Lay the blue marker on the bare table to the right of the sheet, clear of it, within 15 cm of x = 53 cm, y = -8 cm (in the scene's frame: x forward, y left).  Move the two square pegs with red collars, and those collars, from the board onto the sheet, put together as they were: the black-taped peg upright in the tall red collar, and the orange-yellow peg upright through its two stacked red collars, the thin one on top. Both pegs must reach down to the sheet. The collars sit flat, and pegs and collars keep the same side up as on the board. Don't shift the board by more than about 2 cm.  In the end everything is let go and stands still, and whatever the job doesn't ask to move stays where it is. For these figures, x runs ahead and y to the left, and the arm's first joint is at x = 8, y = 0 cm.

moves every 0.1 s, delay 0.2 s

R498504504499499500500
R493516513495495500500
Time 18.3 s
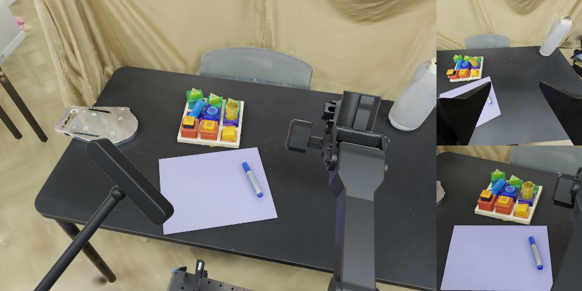C551 R563635365518564575597500476086

R485533525490490499500
R476549534486485499500
R467562537483482499500
R460573535481480499500
R456580529480479498500
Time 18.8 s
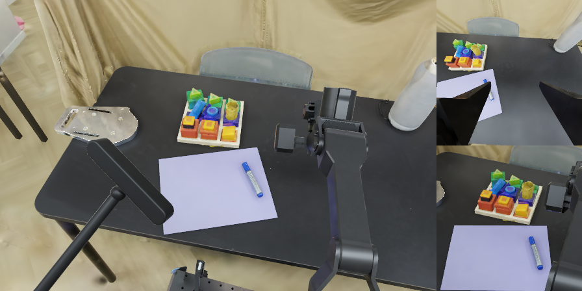C551 R554653377506577564600497494086

R454581520480478498500
R456577511482480498500
R461567504485482499500
R471553500489487499500
R482532498493492500500
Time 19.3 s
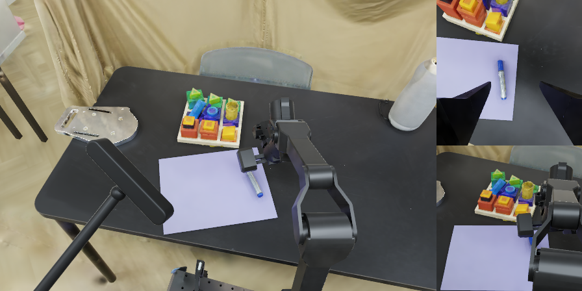C551 R531694384490594533594499533086

R493513499498497500500
R499502501
hold
hold
hold
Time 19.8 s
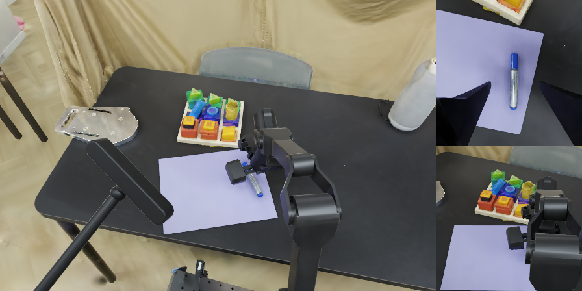C551 R528700384489595529593500537086

hold
R500503499500500500494
R500508498500501500494
R500511498500501500489
R500512499500501500489
R500512499500500500489
R501507500500500500489
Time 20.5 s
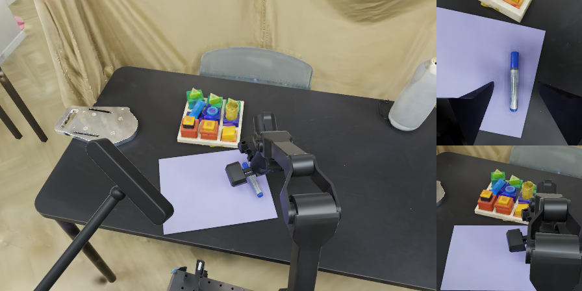C551 R528704383489595529593500537063

R501506500500500500489
R500508500500500500489
R500509500500500500491
R500507500500500500494
R500506500500500500505
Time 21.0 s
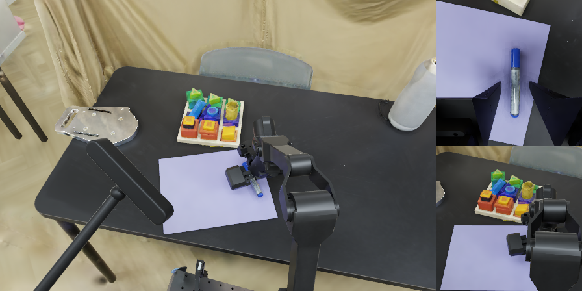C551 R528707383489595529593500537034

R500504500500500500489
R500502499500500500494
R500500499500500500489
R500500500500500500489
R500500500500500500489
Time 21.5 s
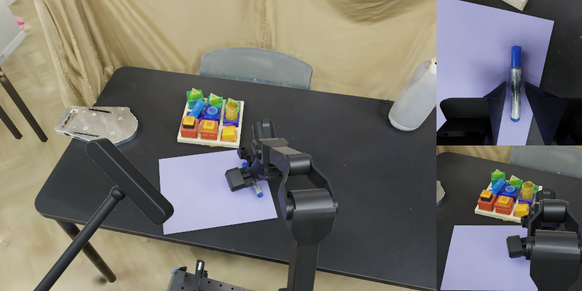C551 R528709383489595529593500537027

R500500500500500500491
R500500500500500500490
R500500500500500500492
R500500500500500500492
R500500500500500500495
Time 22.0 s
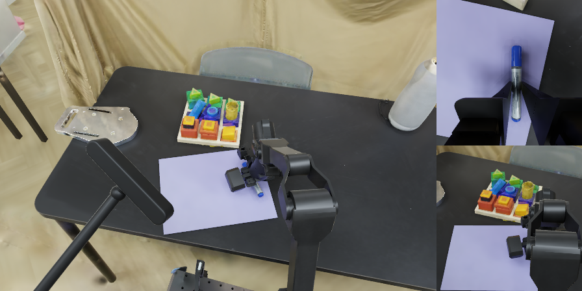C551 R528709383489595529593500537014

R500500500500500500495
R500495500500500500504
R500490500
R500487500
R500485500
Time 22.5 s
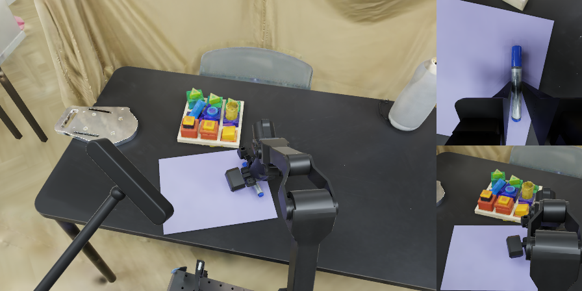C551 R528707383489595529593500537014

R500490500
R500496500
hold
hold
hold
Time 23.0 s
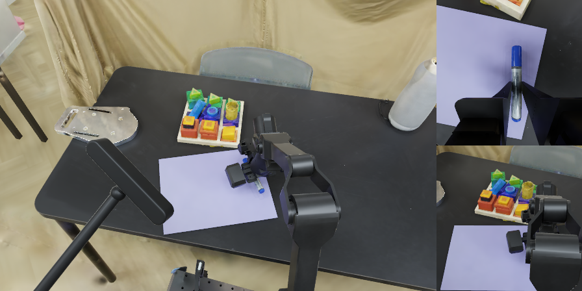C551 R528703383489595529593500537014

R510500502500503500500
R537501506500510500500
R570502508500518500500
R592503503500524500500
R596503495500525500500
R584502490500522500500
R555502491500514500500
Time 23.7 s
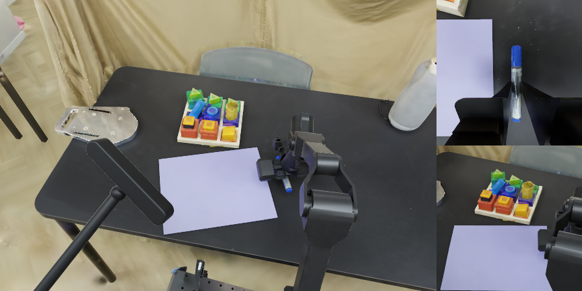C551 R561704385498595531600500507014

R522501496500506500500
R503500499
hold
hold
hold
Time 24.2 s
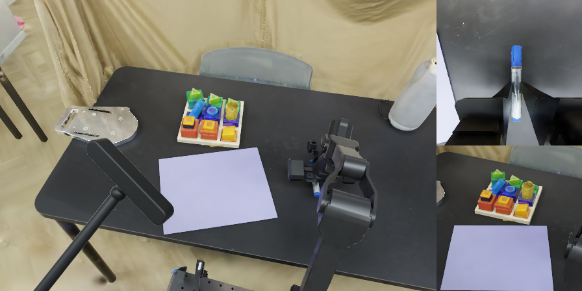C551 R575705383502595531600499495014

hold
R501504500
R501508501
R500510501
R500508500
R499506500
R499506499
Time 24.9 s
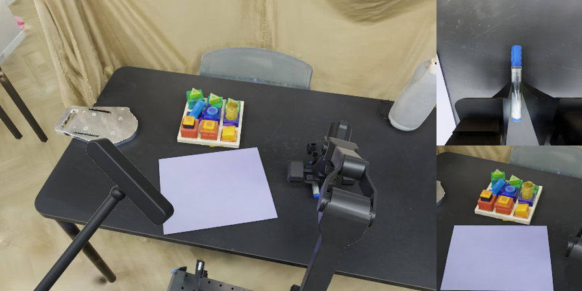C551 R575708383502595531600499494014

R500504499499499500540
R500502500499499500540
R500501500500500500530
R500501500500500500509
hold
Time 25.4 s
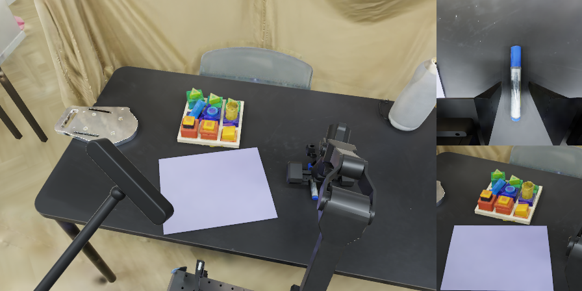C551 R575709383502595531600499495057

hold
hold
R500495500
R500490499
R500486500
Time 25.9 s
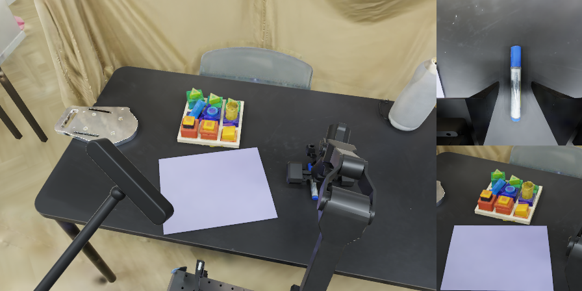C551 R575709383502595530600499495056

R500484500
R500488500
R501495501
R501499500
hold
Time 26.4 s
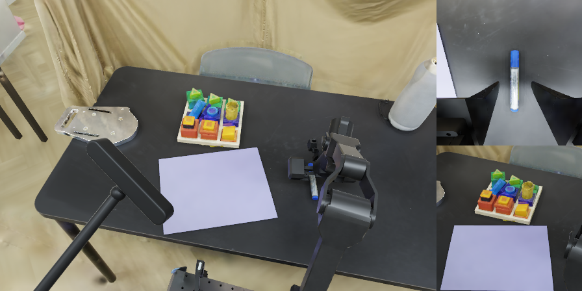C551 R575703383502595531600499495056

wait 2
R497500504
R490496518502500498500
R480493535505500496500
R467489550507499495500
R452486560509499494500
R436482565512499494500
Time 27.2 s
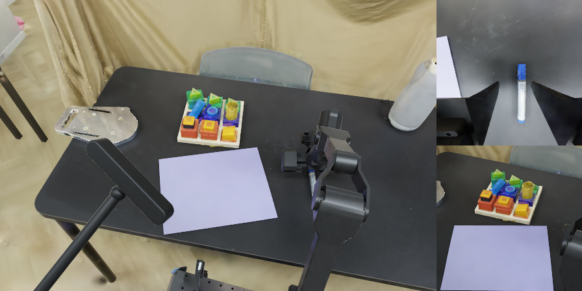C551 R567701395506593536600495496056

R420480564514499496500
R407479559516499498500
R398477550517500500500
R393477538517500503500
R394477525517499505500
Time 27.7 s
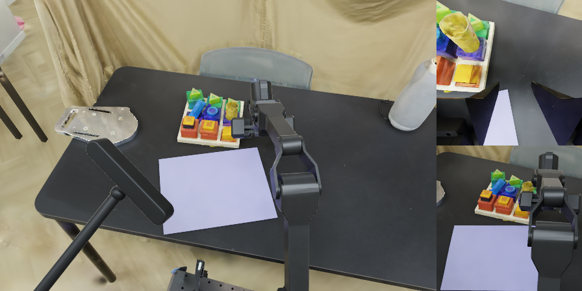C551 R526692425511581557599489496056

R403480513515499506500
R418484504512499507500
R439487499509500506500
R463492498505500504500
R487497499
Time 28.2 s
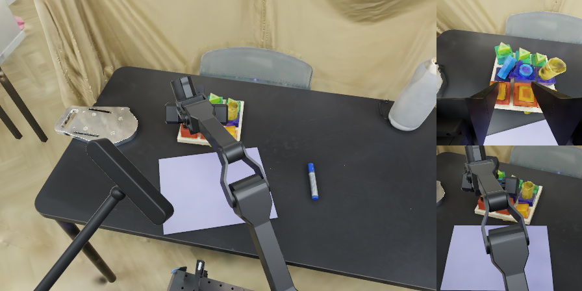C551 R481684431503566575600499497056

hold
R502501501
hold
hold
hold
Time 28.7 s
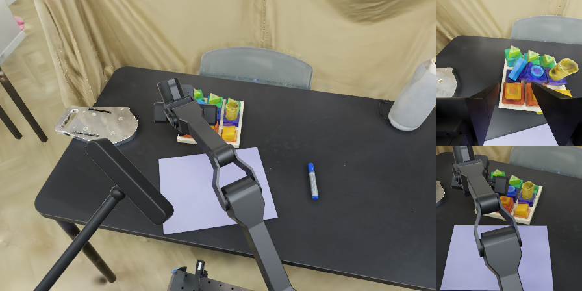C551 R478683431503565576600501496056

hold
R499507501
R499512502500501499500
R499513502
R499512501500502500500
R499513501
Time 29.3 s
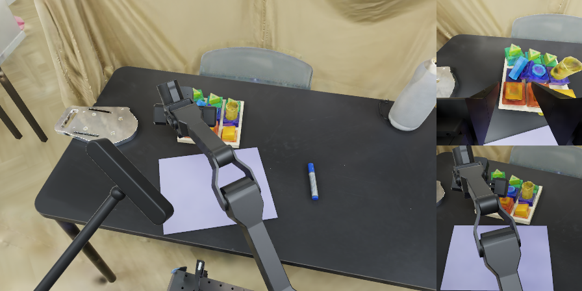C551 R477687431504565576600499495056

R499510501499501500500
R500511500498501499500
R500509500
R499509500499501500500
R499507500
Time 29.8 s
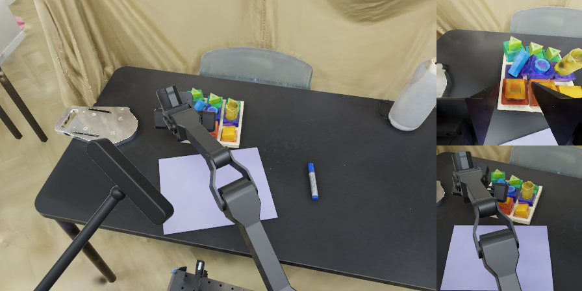C551 R477692431506566575600499493056

R500502501500501500494
R501501500500500500494
R500500500500500500488
R500500500500500500488
R500499501500500500488
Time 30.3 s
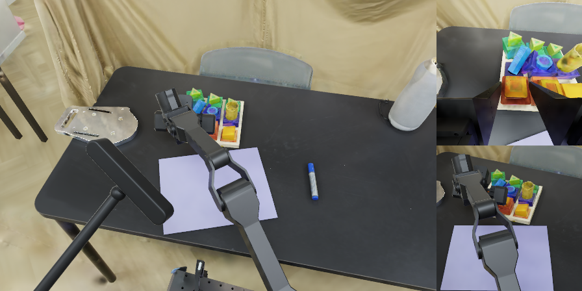C551 R477694431507567574600499492039

R500500500500500500488
R500499500500500500494
R500500500500500500488
R500500500500500500488
R499500500500500500494
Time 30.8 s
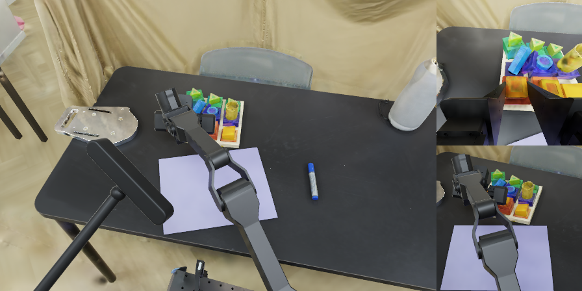C551 R477694431507567574600499492030

R500500500500500500488
R500500500500500500494
R500500500500500500494
R500495500500499500494
R500491500501499500504
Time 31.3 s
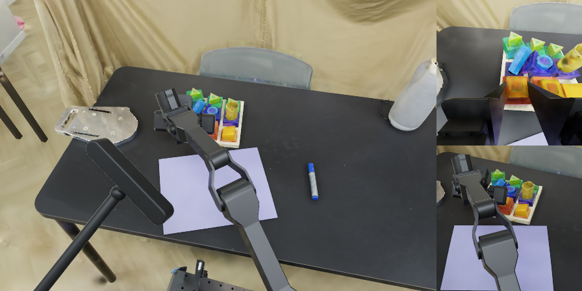C551 R477694431507567574600499492030

R501487500501498500500
R500487500500497500500
R496491500501496500500
R491492500502495500500
R489493500502494500500
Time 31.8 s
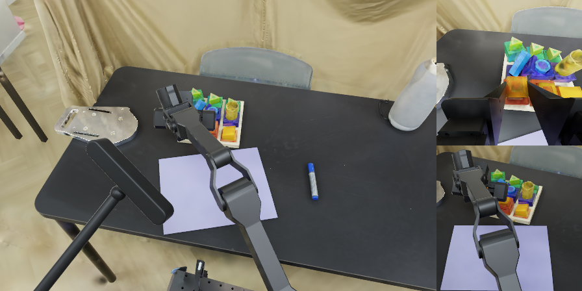C551 R477690432504566575600499496030

R488493500501494500500
R493491500502497500500
R497489499
R499488499502500500500
R500485499
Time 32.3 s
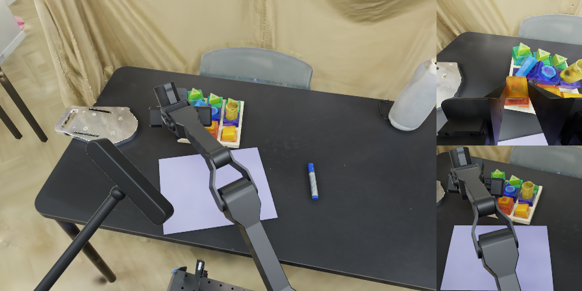C551 R473686431498564577600500503030

R500485498502500500500
R500485498
R500485499503500500500
R500484500504500500500
R500490500503500500500
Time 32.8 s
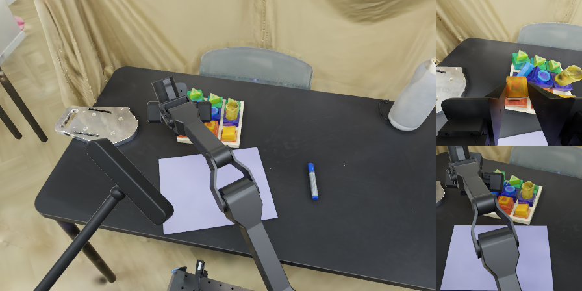C551 R473679431498562579600500503030

R500497500
hold
hold
hold
R499500498
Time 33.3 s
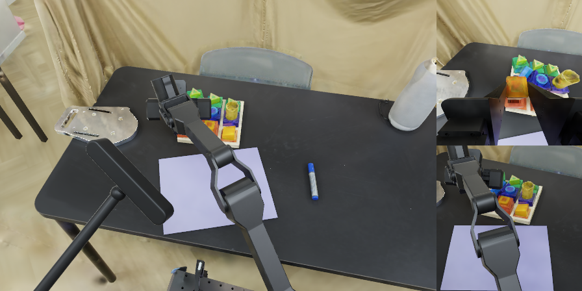C551 R473677431498559581600500503030

R498501495500498500500
R495504489499496499500
R493505483498495499500
R492507477498494500500
R491509472498493500500
R493511468498492500500
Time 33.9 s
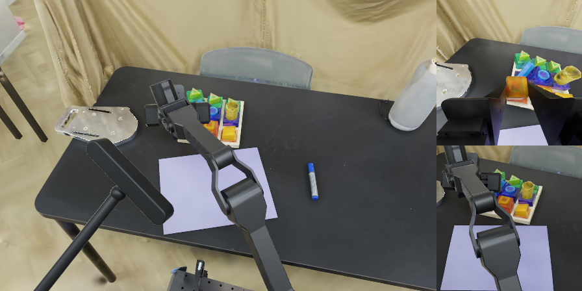C551 R471679424494561579600499509030

R494512463497491499500
R496513461497491499500
R498513461498492499500
R500513462498492500500
R502512464498493500500
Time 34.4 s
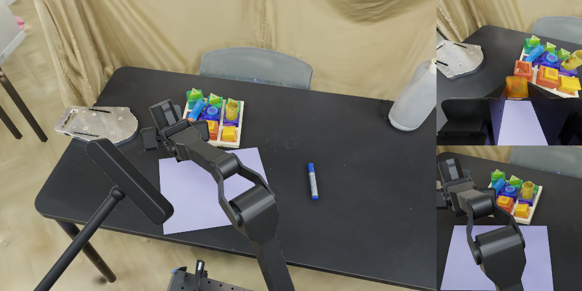C551 R469685406483565574597499523030

R503510469498494500500
R502508477499496500500
R501505486
R501501495
hold
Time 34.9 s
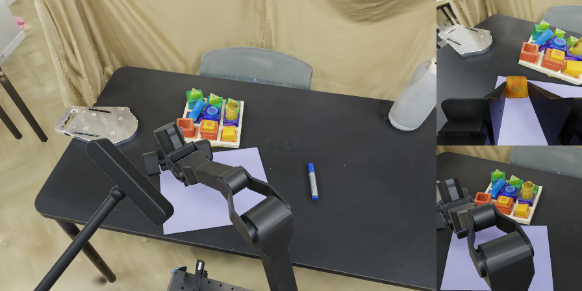C551 R470689392477567571595500532030

hold
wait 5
R500505500
R500510499
R500511499
R499510500
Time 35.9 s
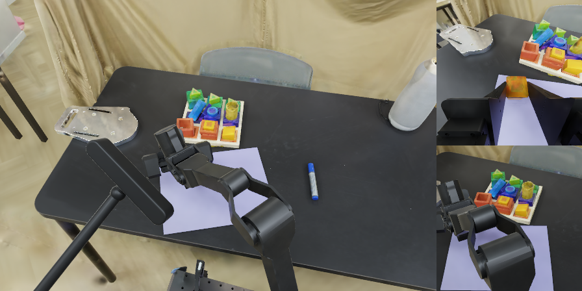C551 R470690392476566571595500532030

R500509500
R500509500
R500507500
R500507500
R501504499499500500534
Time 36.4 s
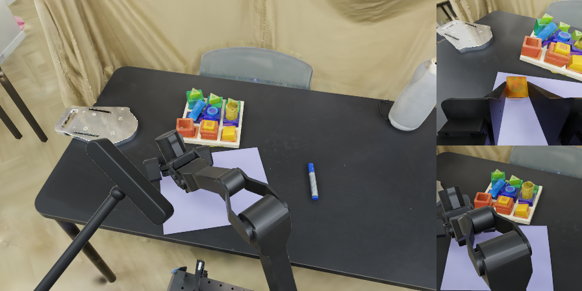C551 R470694392477566571595500532030

R501502499499500500534
R500501500500500500523
hold
hold
hold
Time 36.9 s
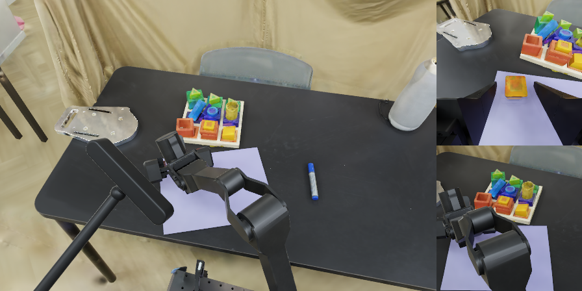C551 R470695392477566571595500532064

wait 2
R500495500
R500490500
R500485500
R500484500
R500488500
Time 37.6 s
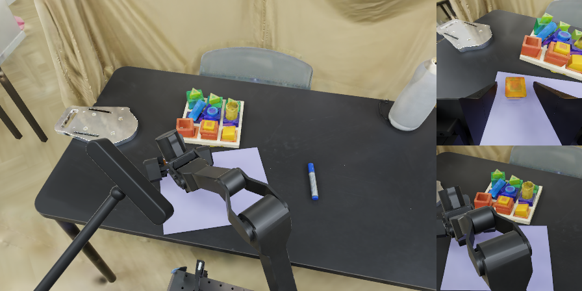C551 R470691392477567571595500532064

R500494500
hold
hold
hold
hold
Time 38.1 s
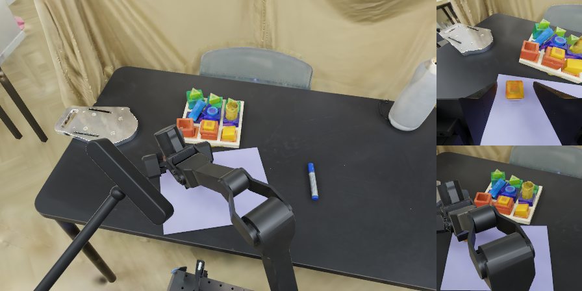C551 R470689392477567571595500532064

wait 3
R499500503
R498499510500502500500
R497498520501504500500
R497498530501505500500
R497498537502506500500
R498499542502507501500
R500501544503508501500
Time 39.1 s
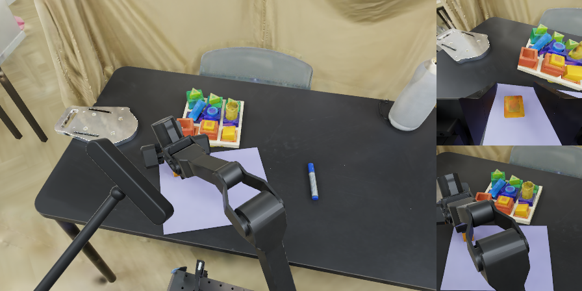C551 R468688403481565573597499526064

R503502545503509501500
R505503543503509500500
R507505540502508500500
R508507535502507501500
R509507530502507501500
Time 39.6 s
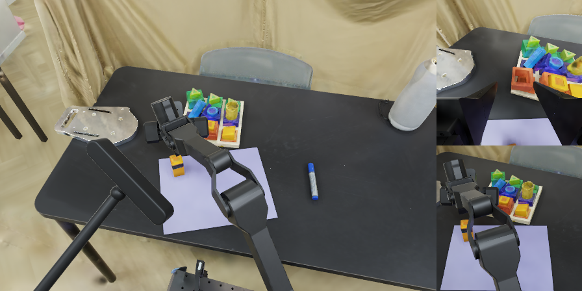C551 R470690426492561579599499511064

R508507523502506500500
R507504516502504500500
R504503510
R502502504
hold
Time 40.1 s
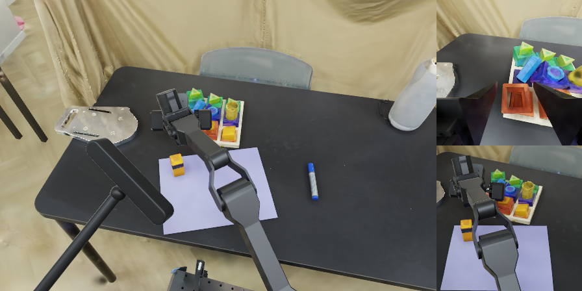C551 R473693435498559581600499503064

hold
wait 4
R499506500500501500500
R499512501
R498513501
R500513501
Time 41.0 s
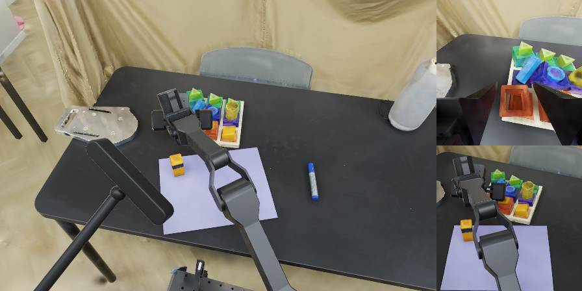C551 R473695436498559581600500502064

R500512500
R500510500
R500508500
R500505500500501500494
R500502500500501500494
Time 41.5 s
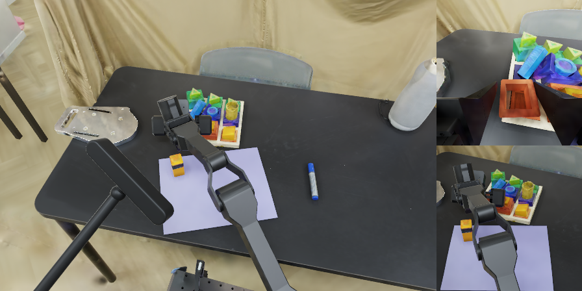C551 R473700436498559581600500503064

R501500500500501500488
R500500500500500500488
R499500500500500500488
R500500500500500500488
R500499501500500500488
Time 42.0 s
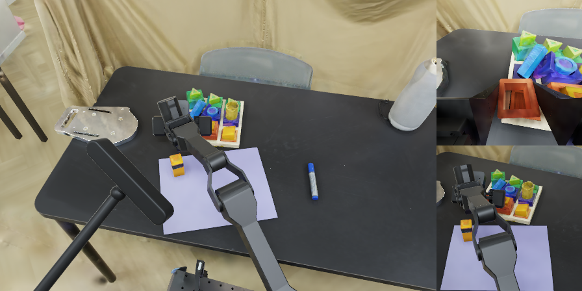C551 R473700436499559581600500501051

R501501500499500500494
R499500500500500500494
R500495500500500500494
R500490499500500500504
R500486500
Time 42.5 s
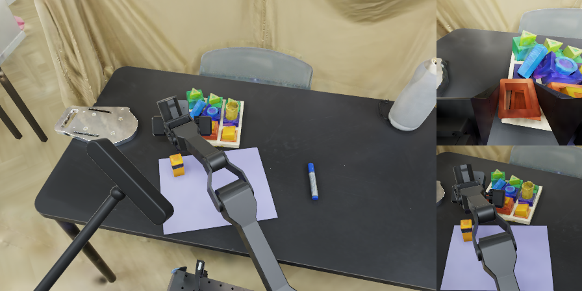C551 R473700436499559580600499501050

R499483500
R501488500
R501489500
R500487500
R499487500
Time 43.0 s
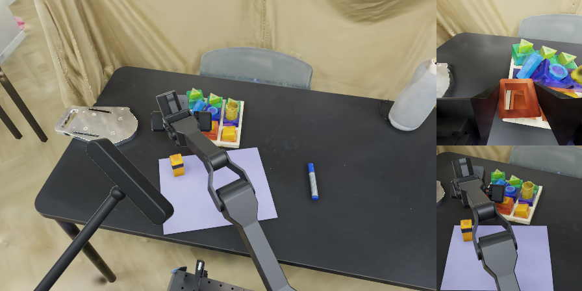C551 R473694436499559580600499501050

R500486500
R501486500
R501487500
R500486500
R500486499501499501500
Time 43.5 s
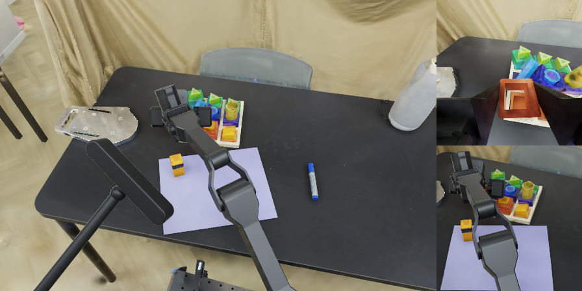C551 R473687436499559581600500501050

R500490499
R500496500
hold
hold
hold
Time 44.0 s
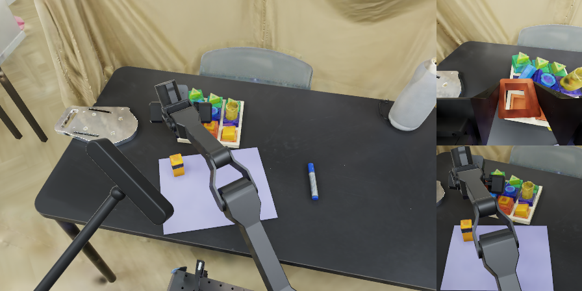C551 R473684435498558581600501502050

R498499498
R496499493499498500500
R495499485497495501500
R492497478496493502500
R491496471495492503500
R492496465495491503500
R494498460495490503500
R495499456495490503500
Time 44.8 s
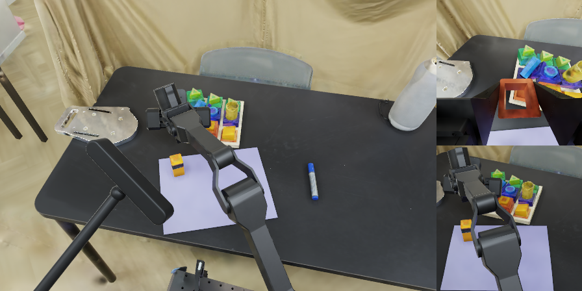C551 R470682421486564576599505514050

R498502455494491503500
R499502458495491503500
R500502463496492503500
R501502471497494502500
R501502482498497501500
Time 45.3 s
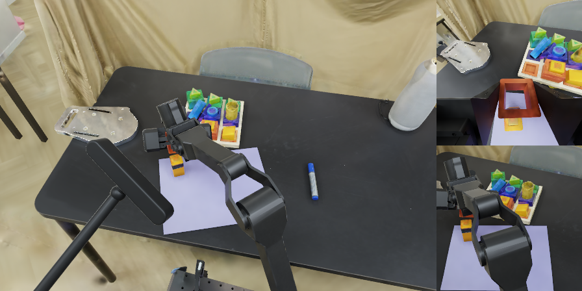C551 R469683402472569567595512527050

R500500493
hold
hold
hold
hold
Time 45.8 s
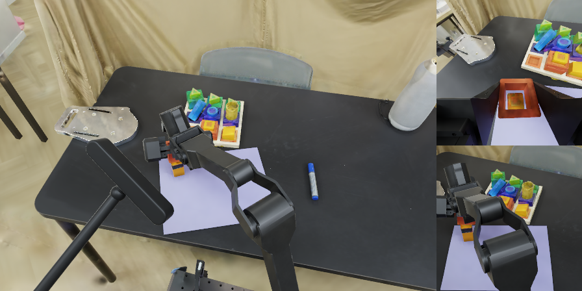C551 R469683398469570565594514530050

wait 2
R502504501495500503500
R504507503491501505500
R503509503490501505500
R501509502491500504500
R500506501495500503500
R499502499
R499502497
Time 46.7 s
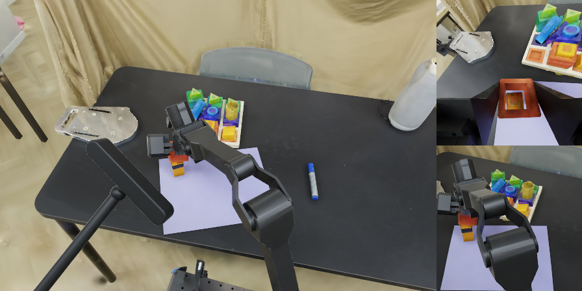C551 R470686399465575556593524527050

R498502495
R498501496
R498501497
R499501497506500497500
R499502497511500494500
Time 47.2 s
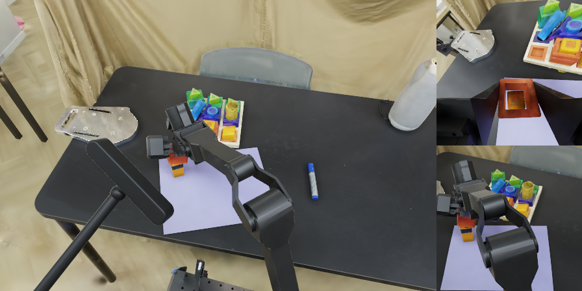C551 R469686397465575556593524526050

R499503497514501493500
R499502497514501493500
R499503497513501493500
R499504498511501494500
R499508498508500496500
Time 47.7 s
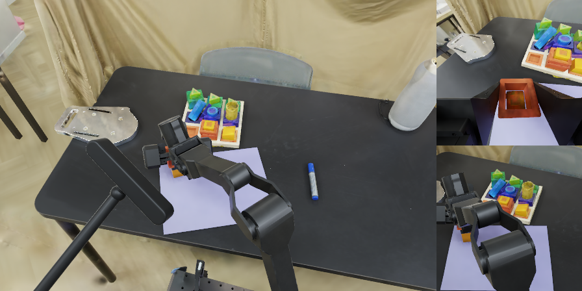C551 R468688395473563572595506530050

R500510499506500497500
R500514500503500498500
R500515500
R501513500
R500514500
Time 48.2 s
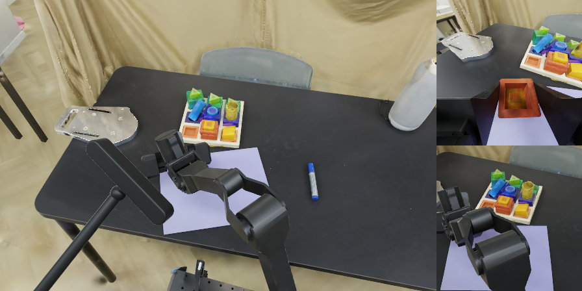C551 R468693395475559577595501531050

R500515500
R500514500
R500514500
R500515500
R501514500
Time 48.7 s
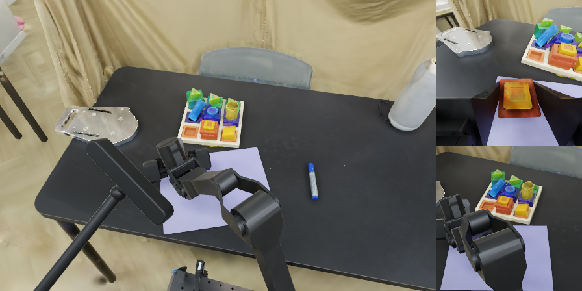C551 R468699395475559577595501531050

R500511500
R500508500
R500504499500500500518
R501503499499501500518
R500501500500500500511
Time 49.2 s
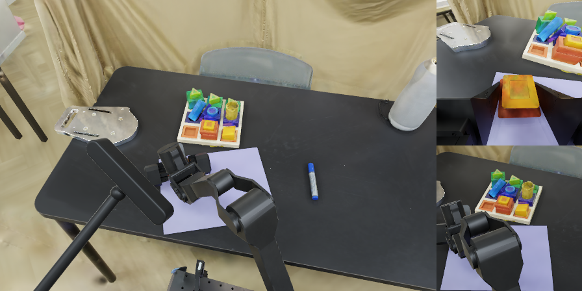C551 R468703395475559577595501531063

hold
hold
hold
hold
R500496500
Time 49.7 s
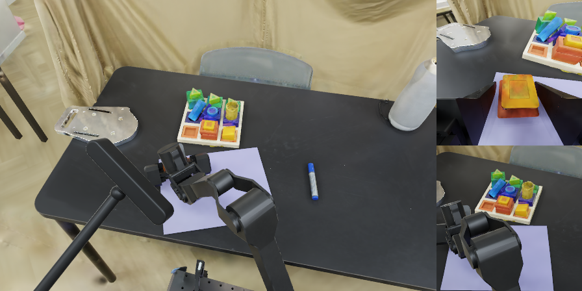C551 R468703395475559577595501530067

R500491500
R500488499
R500485500
R500484500
R500484500
R500489500
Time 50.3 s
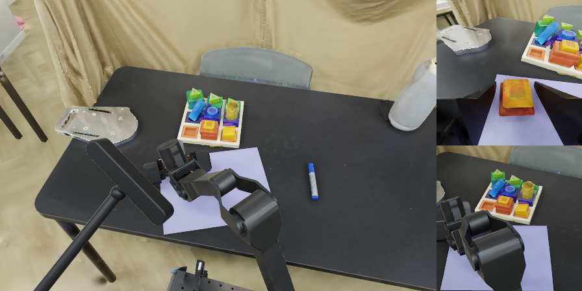C551 R468698395475559577595501530067

R500490500
R500487501
R500488501
R499495500
hold
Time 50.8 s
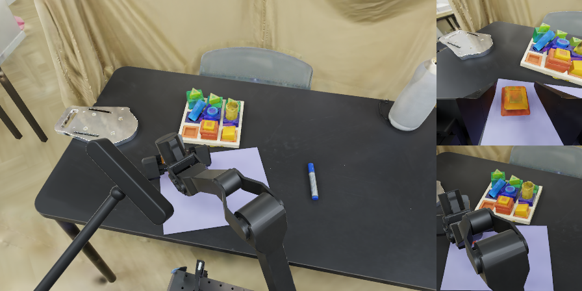C551 R468692395475559577595501530067

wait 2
R501499502499501500500
R502499508498502500500
R505499517498504499500
R508500524497506499500
R511500529496508499500
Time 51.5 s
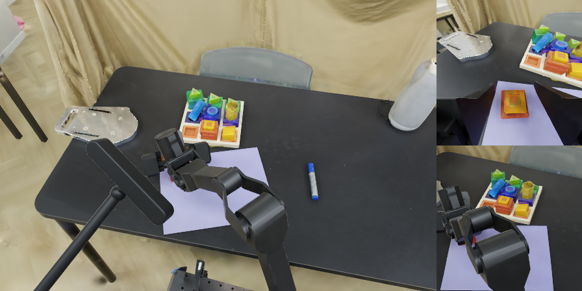C551 R469692399478561576596500527067

R514499533495509500500
R518499535494510500500
R522499534494511499500
R524499532494511499500
R527500530494511499500
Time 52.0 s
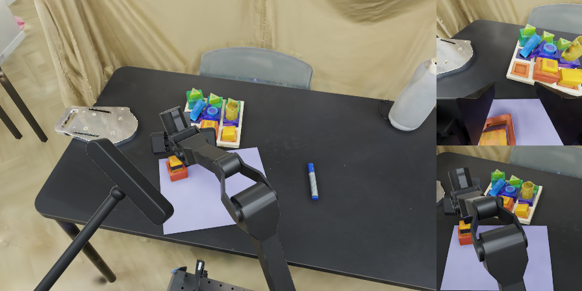C551 R478691416492568573599501510067

R527499526494511500500
R527500522495511500500
R525500518495509500500
R522501513496507500500
R517500508497506500500
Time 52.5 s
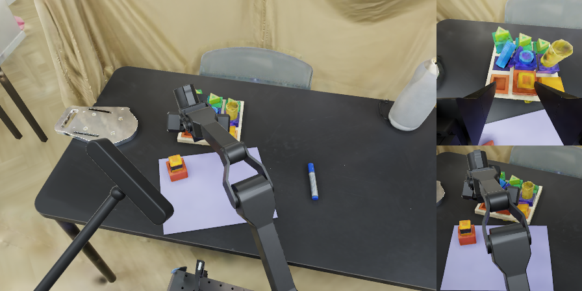C551 R489691427504574567600500493067

R510500505499504500500
R503500502
hold
hold
hold
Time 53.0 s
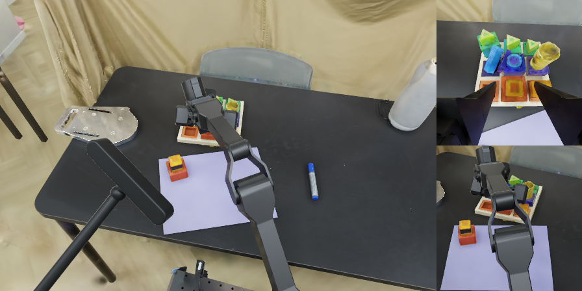C551 R494692430508576565599500488067

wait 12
R501506500
R501511501499499500500
R500512500
R500511500
R500514501
R499511500
R499510500
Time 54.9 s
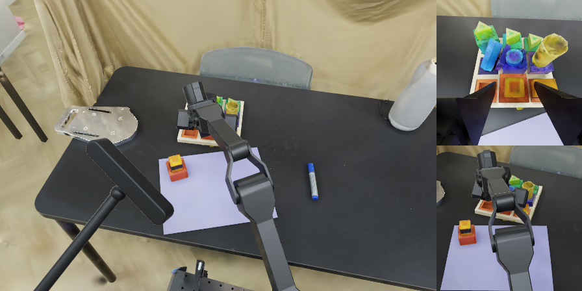C551 R494697430508576564599500488067

R499511500
R499509500
R500508499
R499503500500500500494
R500501500500500500494
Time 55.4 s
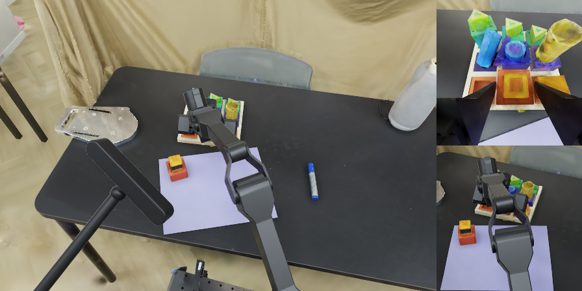C551 R494702430508576564599500488065

R500500500500500500488
R500500500500500500488
R500500500500500500488
R500500500500500499488
R500500500500500500488
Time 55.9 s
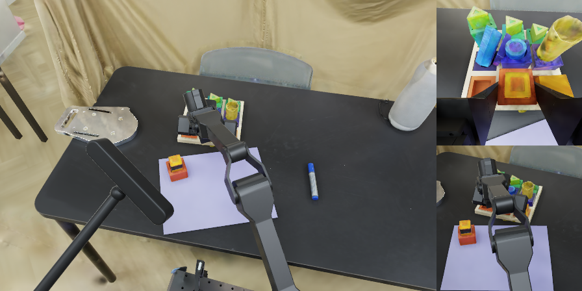C551 R494702430508576564599500488052

R500499500501500500488
R500500500500500500488
R500501500500500500494
R500500500500500500494
R499494499500500500494
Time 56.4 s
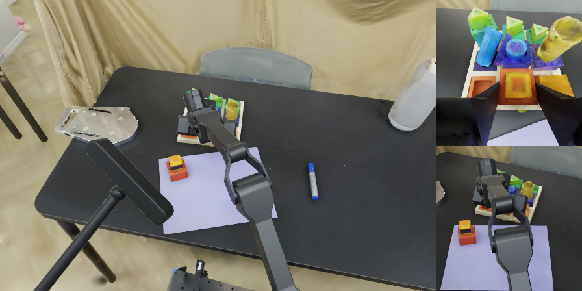C551 R494702430508576564599500488050

R500489499500500500504
R500486500
R500484501
R500489501
R500489500
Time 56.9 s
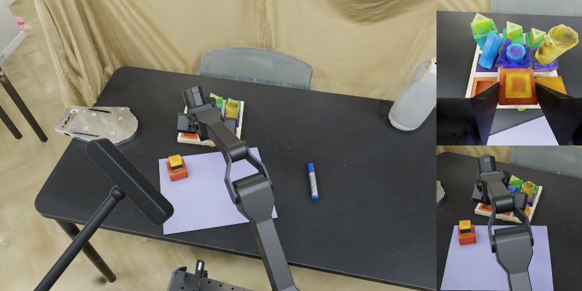C551 R494697430508576564599499488050

R500486500
R500487500
R500487500
R500485500
R500486500
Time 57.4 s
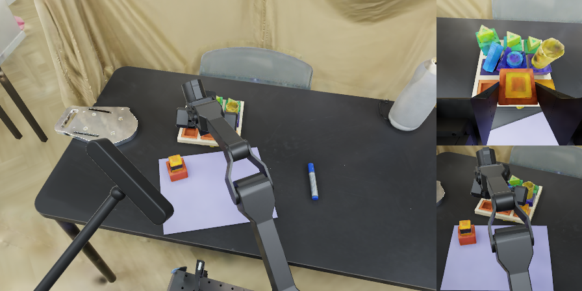C551 R494693429508576564599499488050

R500485500
R500485500502500500500
R500485500
R501487501503500499500
R500485501503500499500
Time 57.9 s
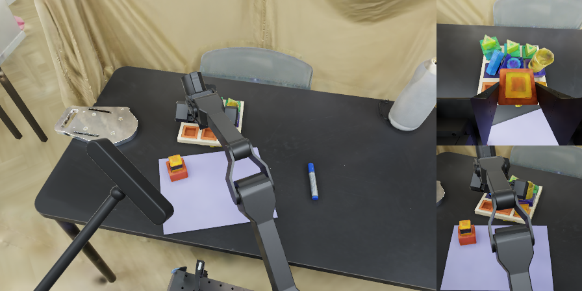C551 R494686430508575565599500488050

R500485500503500500500
R500490500
R500496500
hold
hold
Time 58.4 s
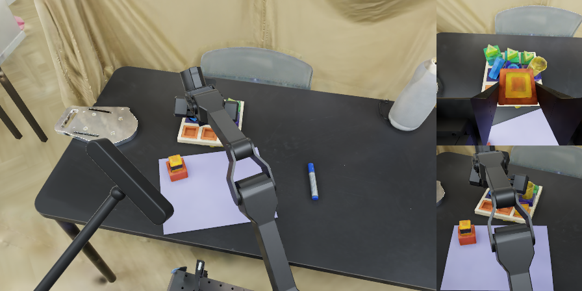C551 R494680430508573568599500488050

hold
R501502499500498500500
R501505496500496500500
R501509493499494499500
R502510490498493499500
R503512487498492499500
R503514484499491500500
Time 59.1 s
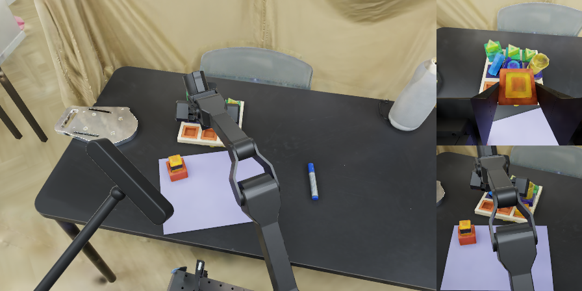C551 R495684427504574567600499495050

R504516480499491500500
R504516477499490500500
R505515474499489500500
R505516472499489500500
R505515471499490500500
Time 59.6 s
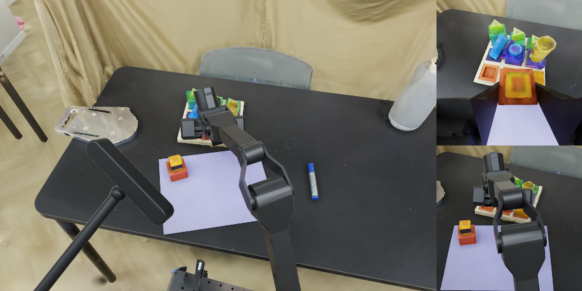C551 R497691416493576565599499512050

R506515471500491500500
R505513471500491500500
R505512474500492500500
R504509478500493500500
R503506483501495500500
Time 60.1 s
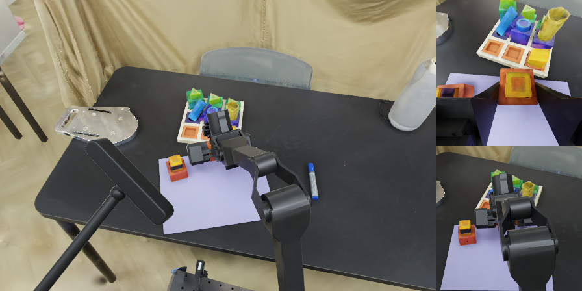C551 R500698401483576562596500527050

R501504490
R500501496
hold
hold
hold
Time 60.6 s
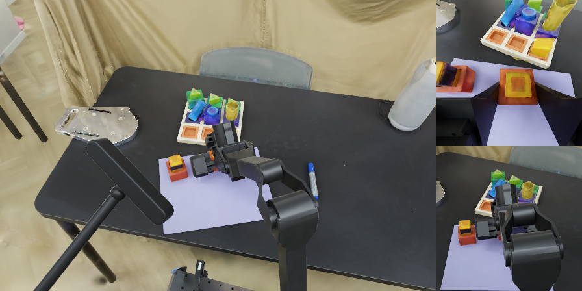C551 R501699397480576562595500531050

hold
R500505500499499500509
R501509500
R500510500
R500509500500499500509
R500508500
R500508500
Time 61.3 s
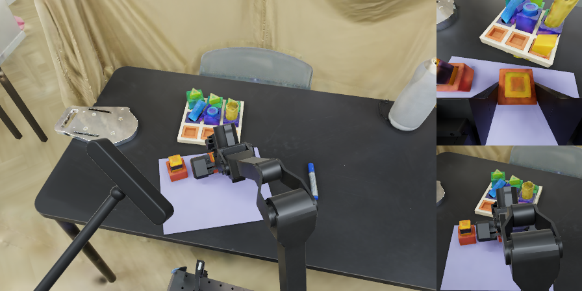C551 R501703397479576561595500532053

R500508500
R501507500
R501505499499500500522
R500505498499500500522
R500504498499500499512
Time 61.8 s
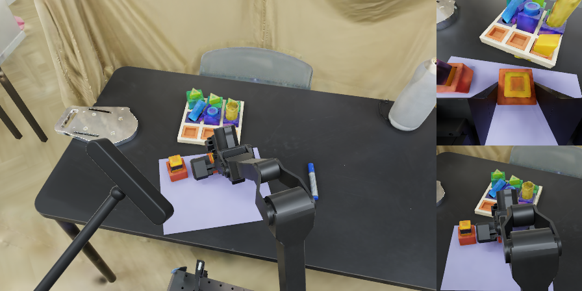C551 R501705397478576561594500533071

hold
hold
hold
hold
R500495500
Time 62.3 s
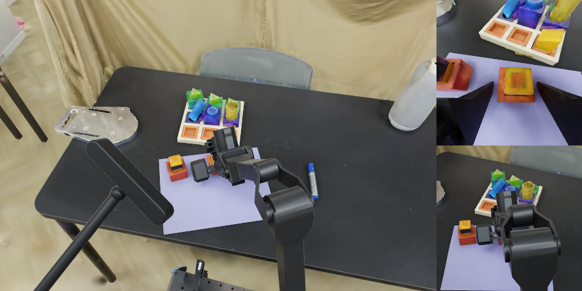C551 R501705397478576561594500533076

R501492500
R500487500
R500485500
R500485500
R500485500
R500490500
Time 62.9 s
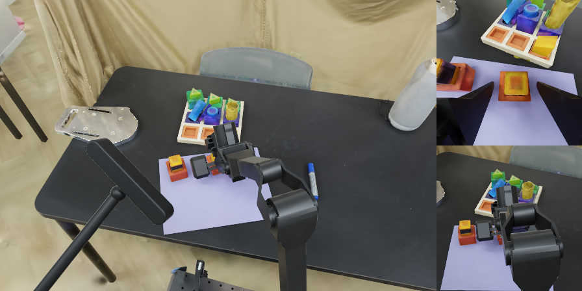C551 R501700397479576561594500533076

R499490499
R500488499
R500488500
R500488500
R500487499
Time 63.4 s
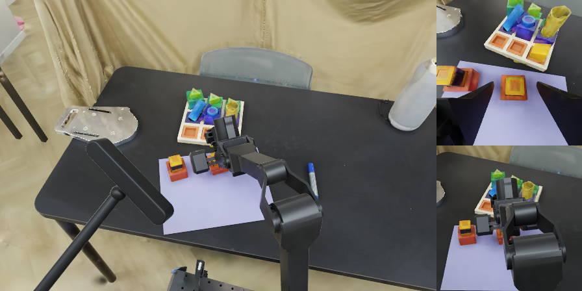C551 R501693397479576561594500533076

R499488499
R499494500
hold
hold
hold
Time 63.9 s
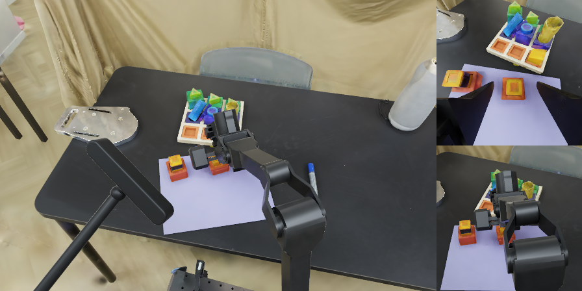C551 R501690397479576561594500533076

hold
hold
hold
hold
hold
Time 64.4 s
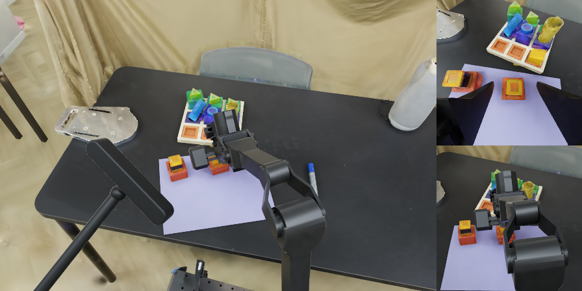C551 R501690397479576561594500533076

hold
hold
hold
hold
hold
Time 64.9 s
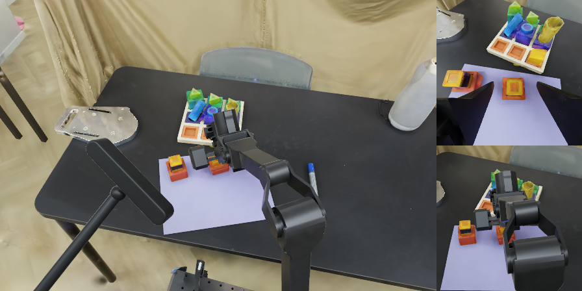C551 R501690397479576561594500533076

done
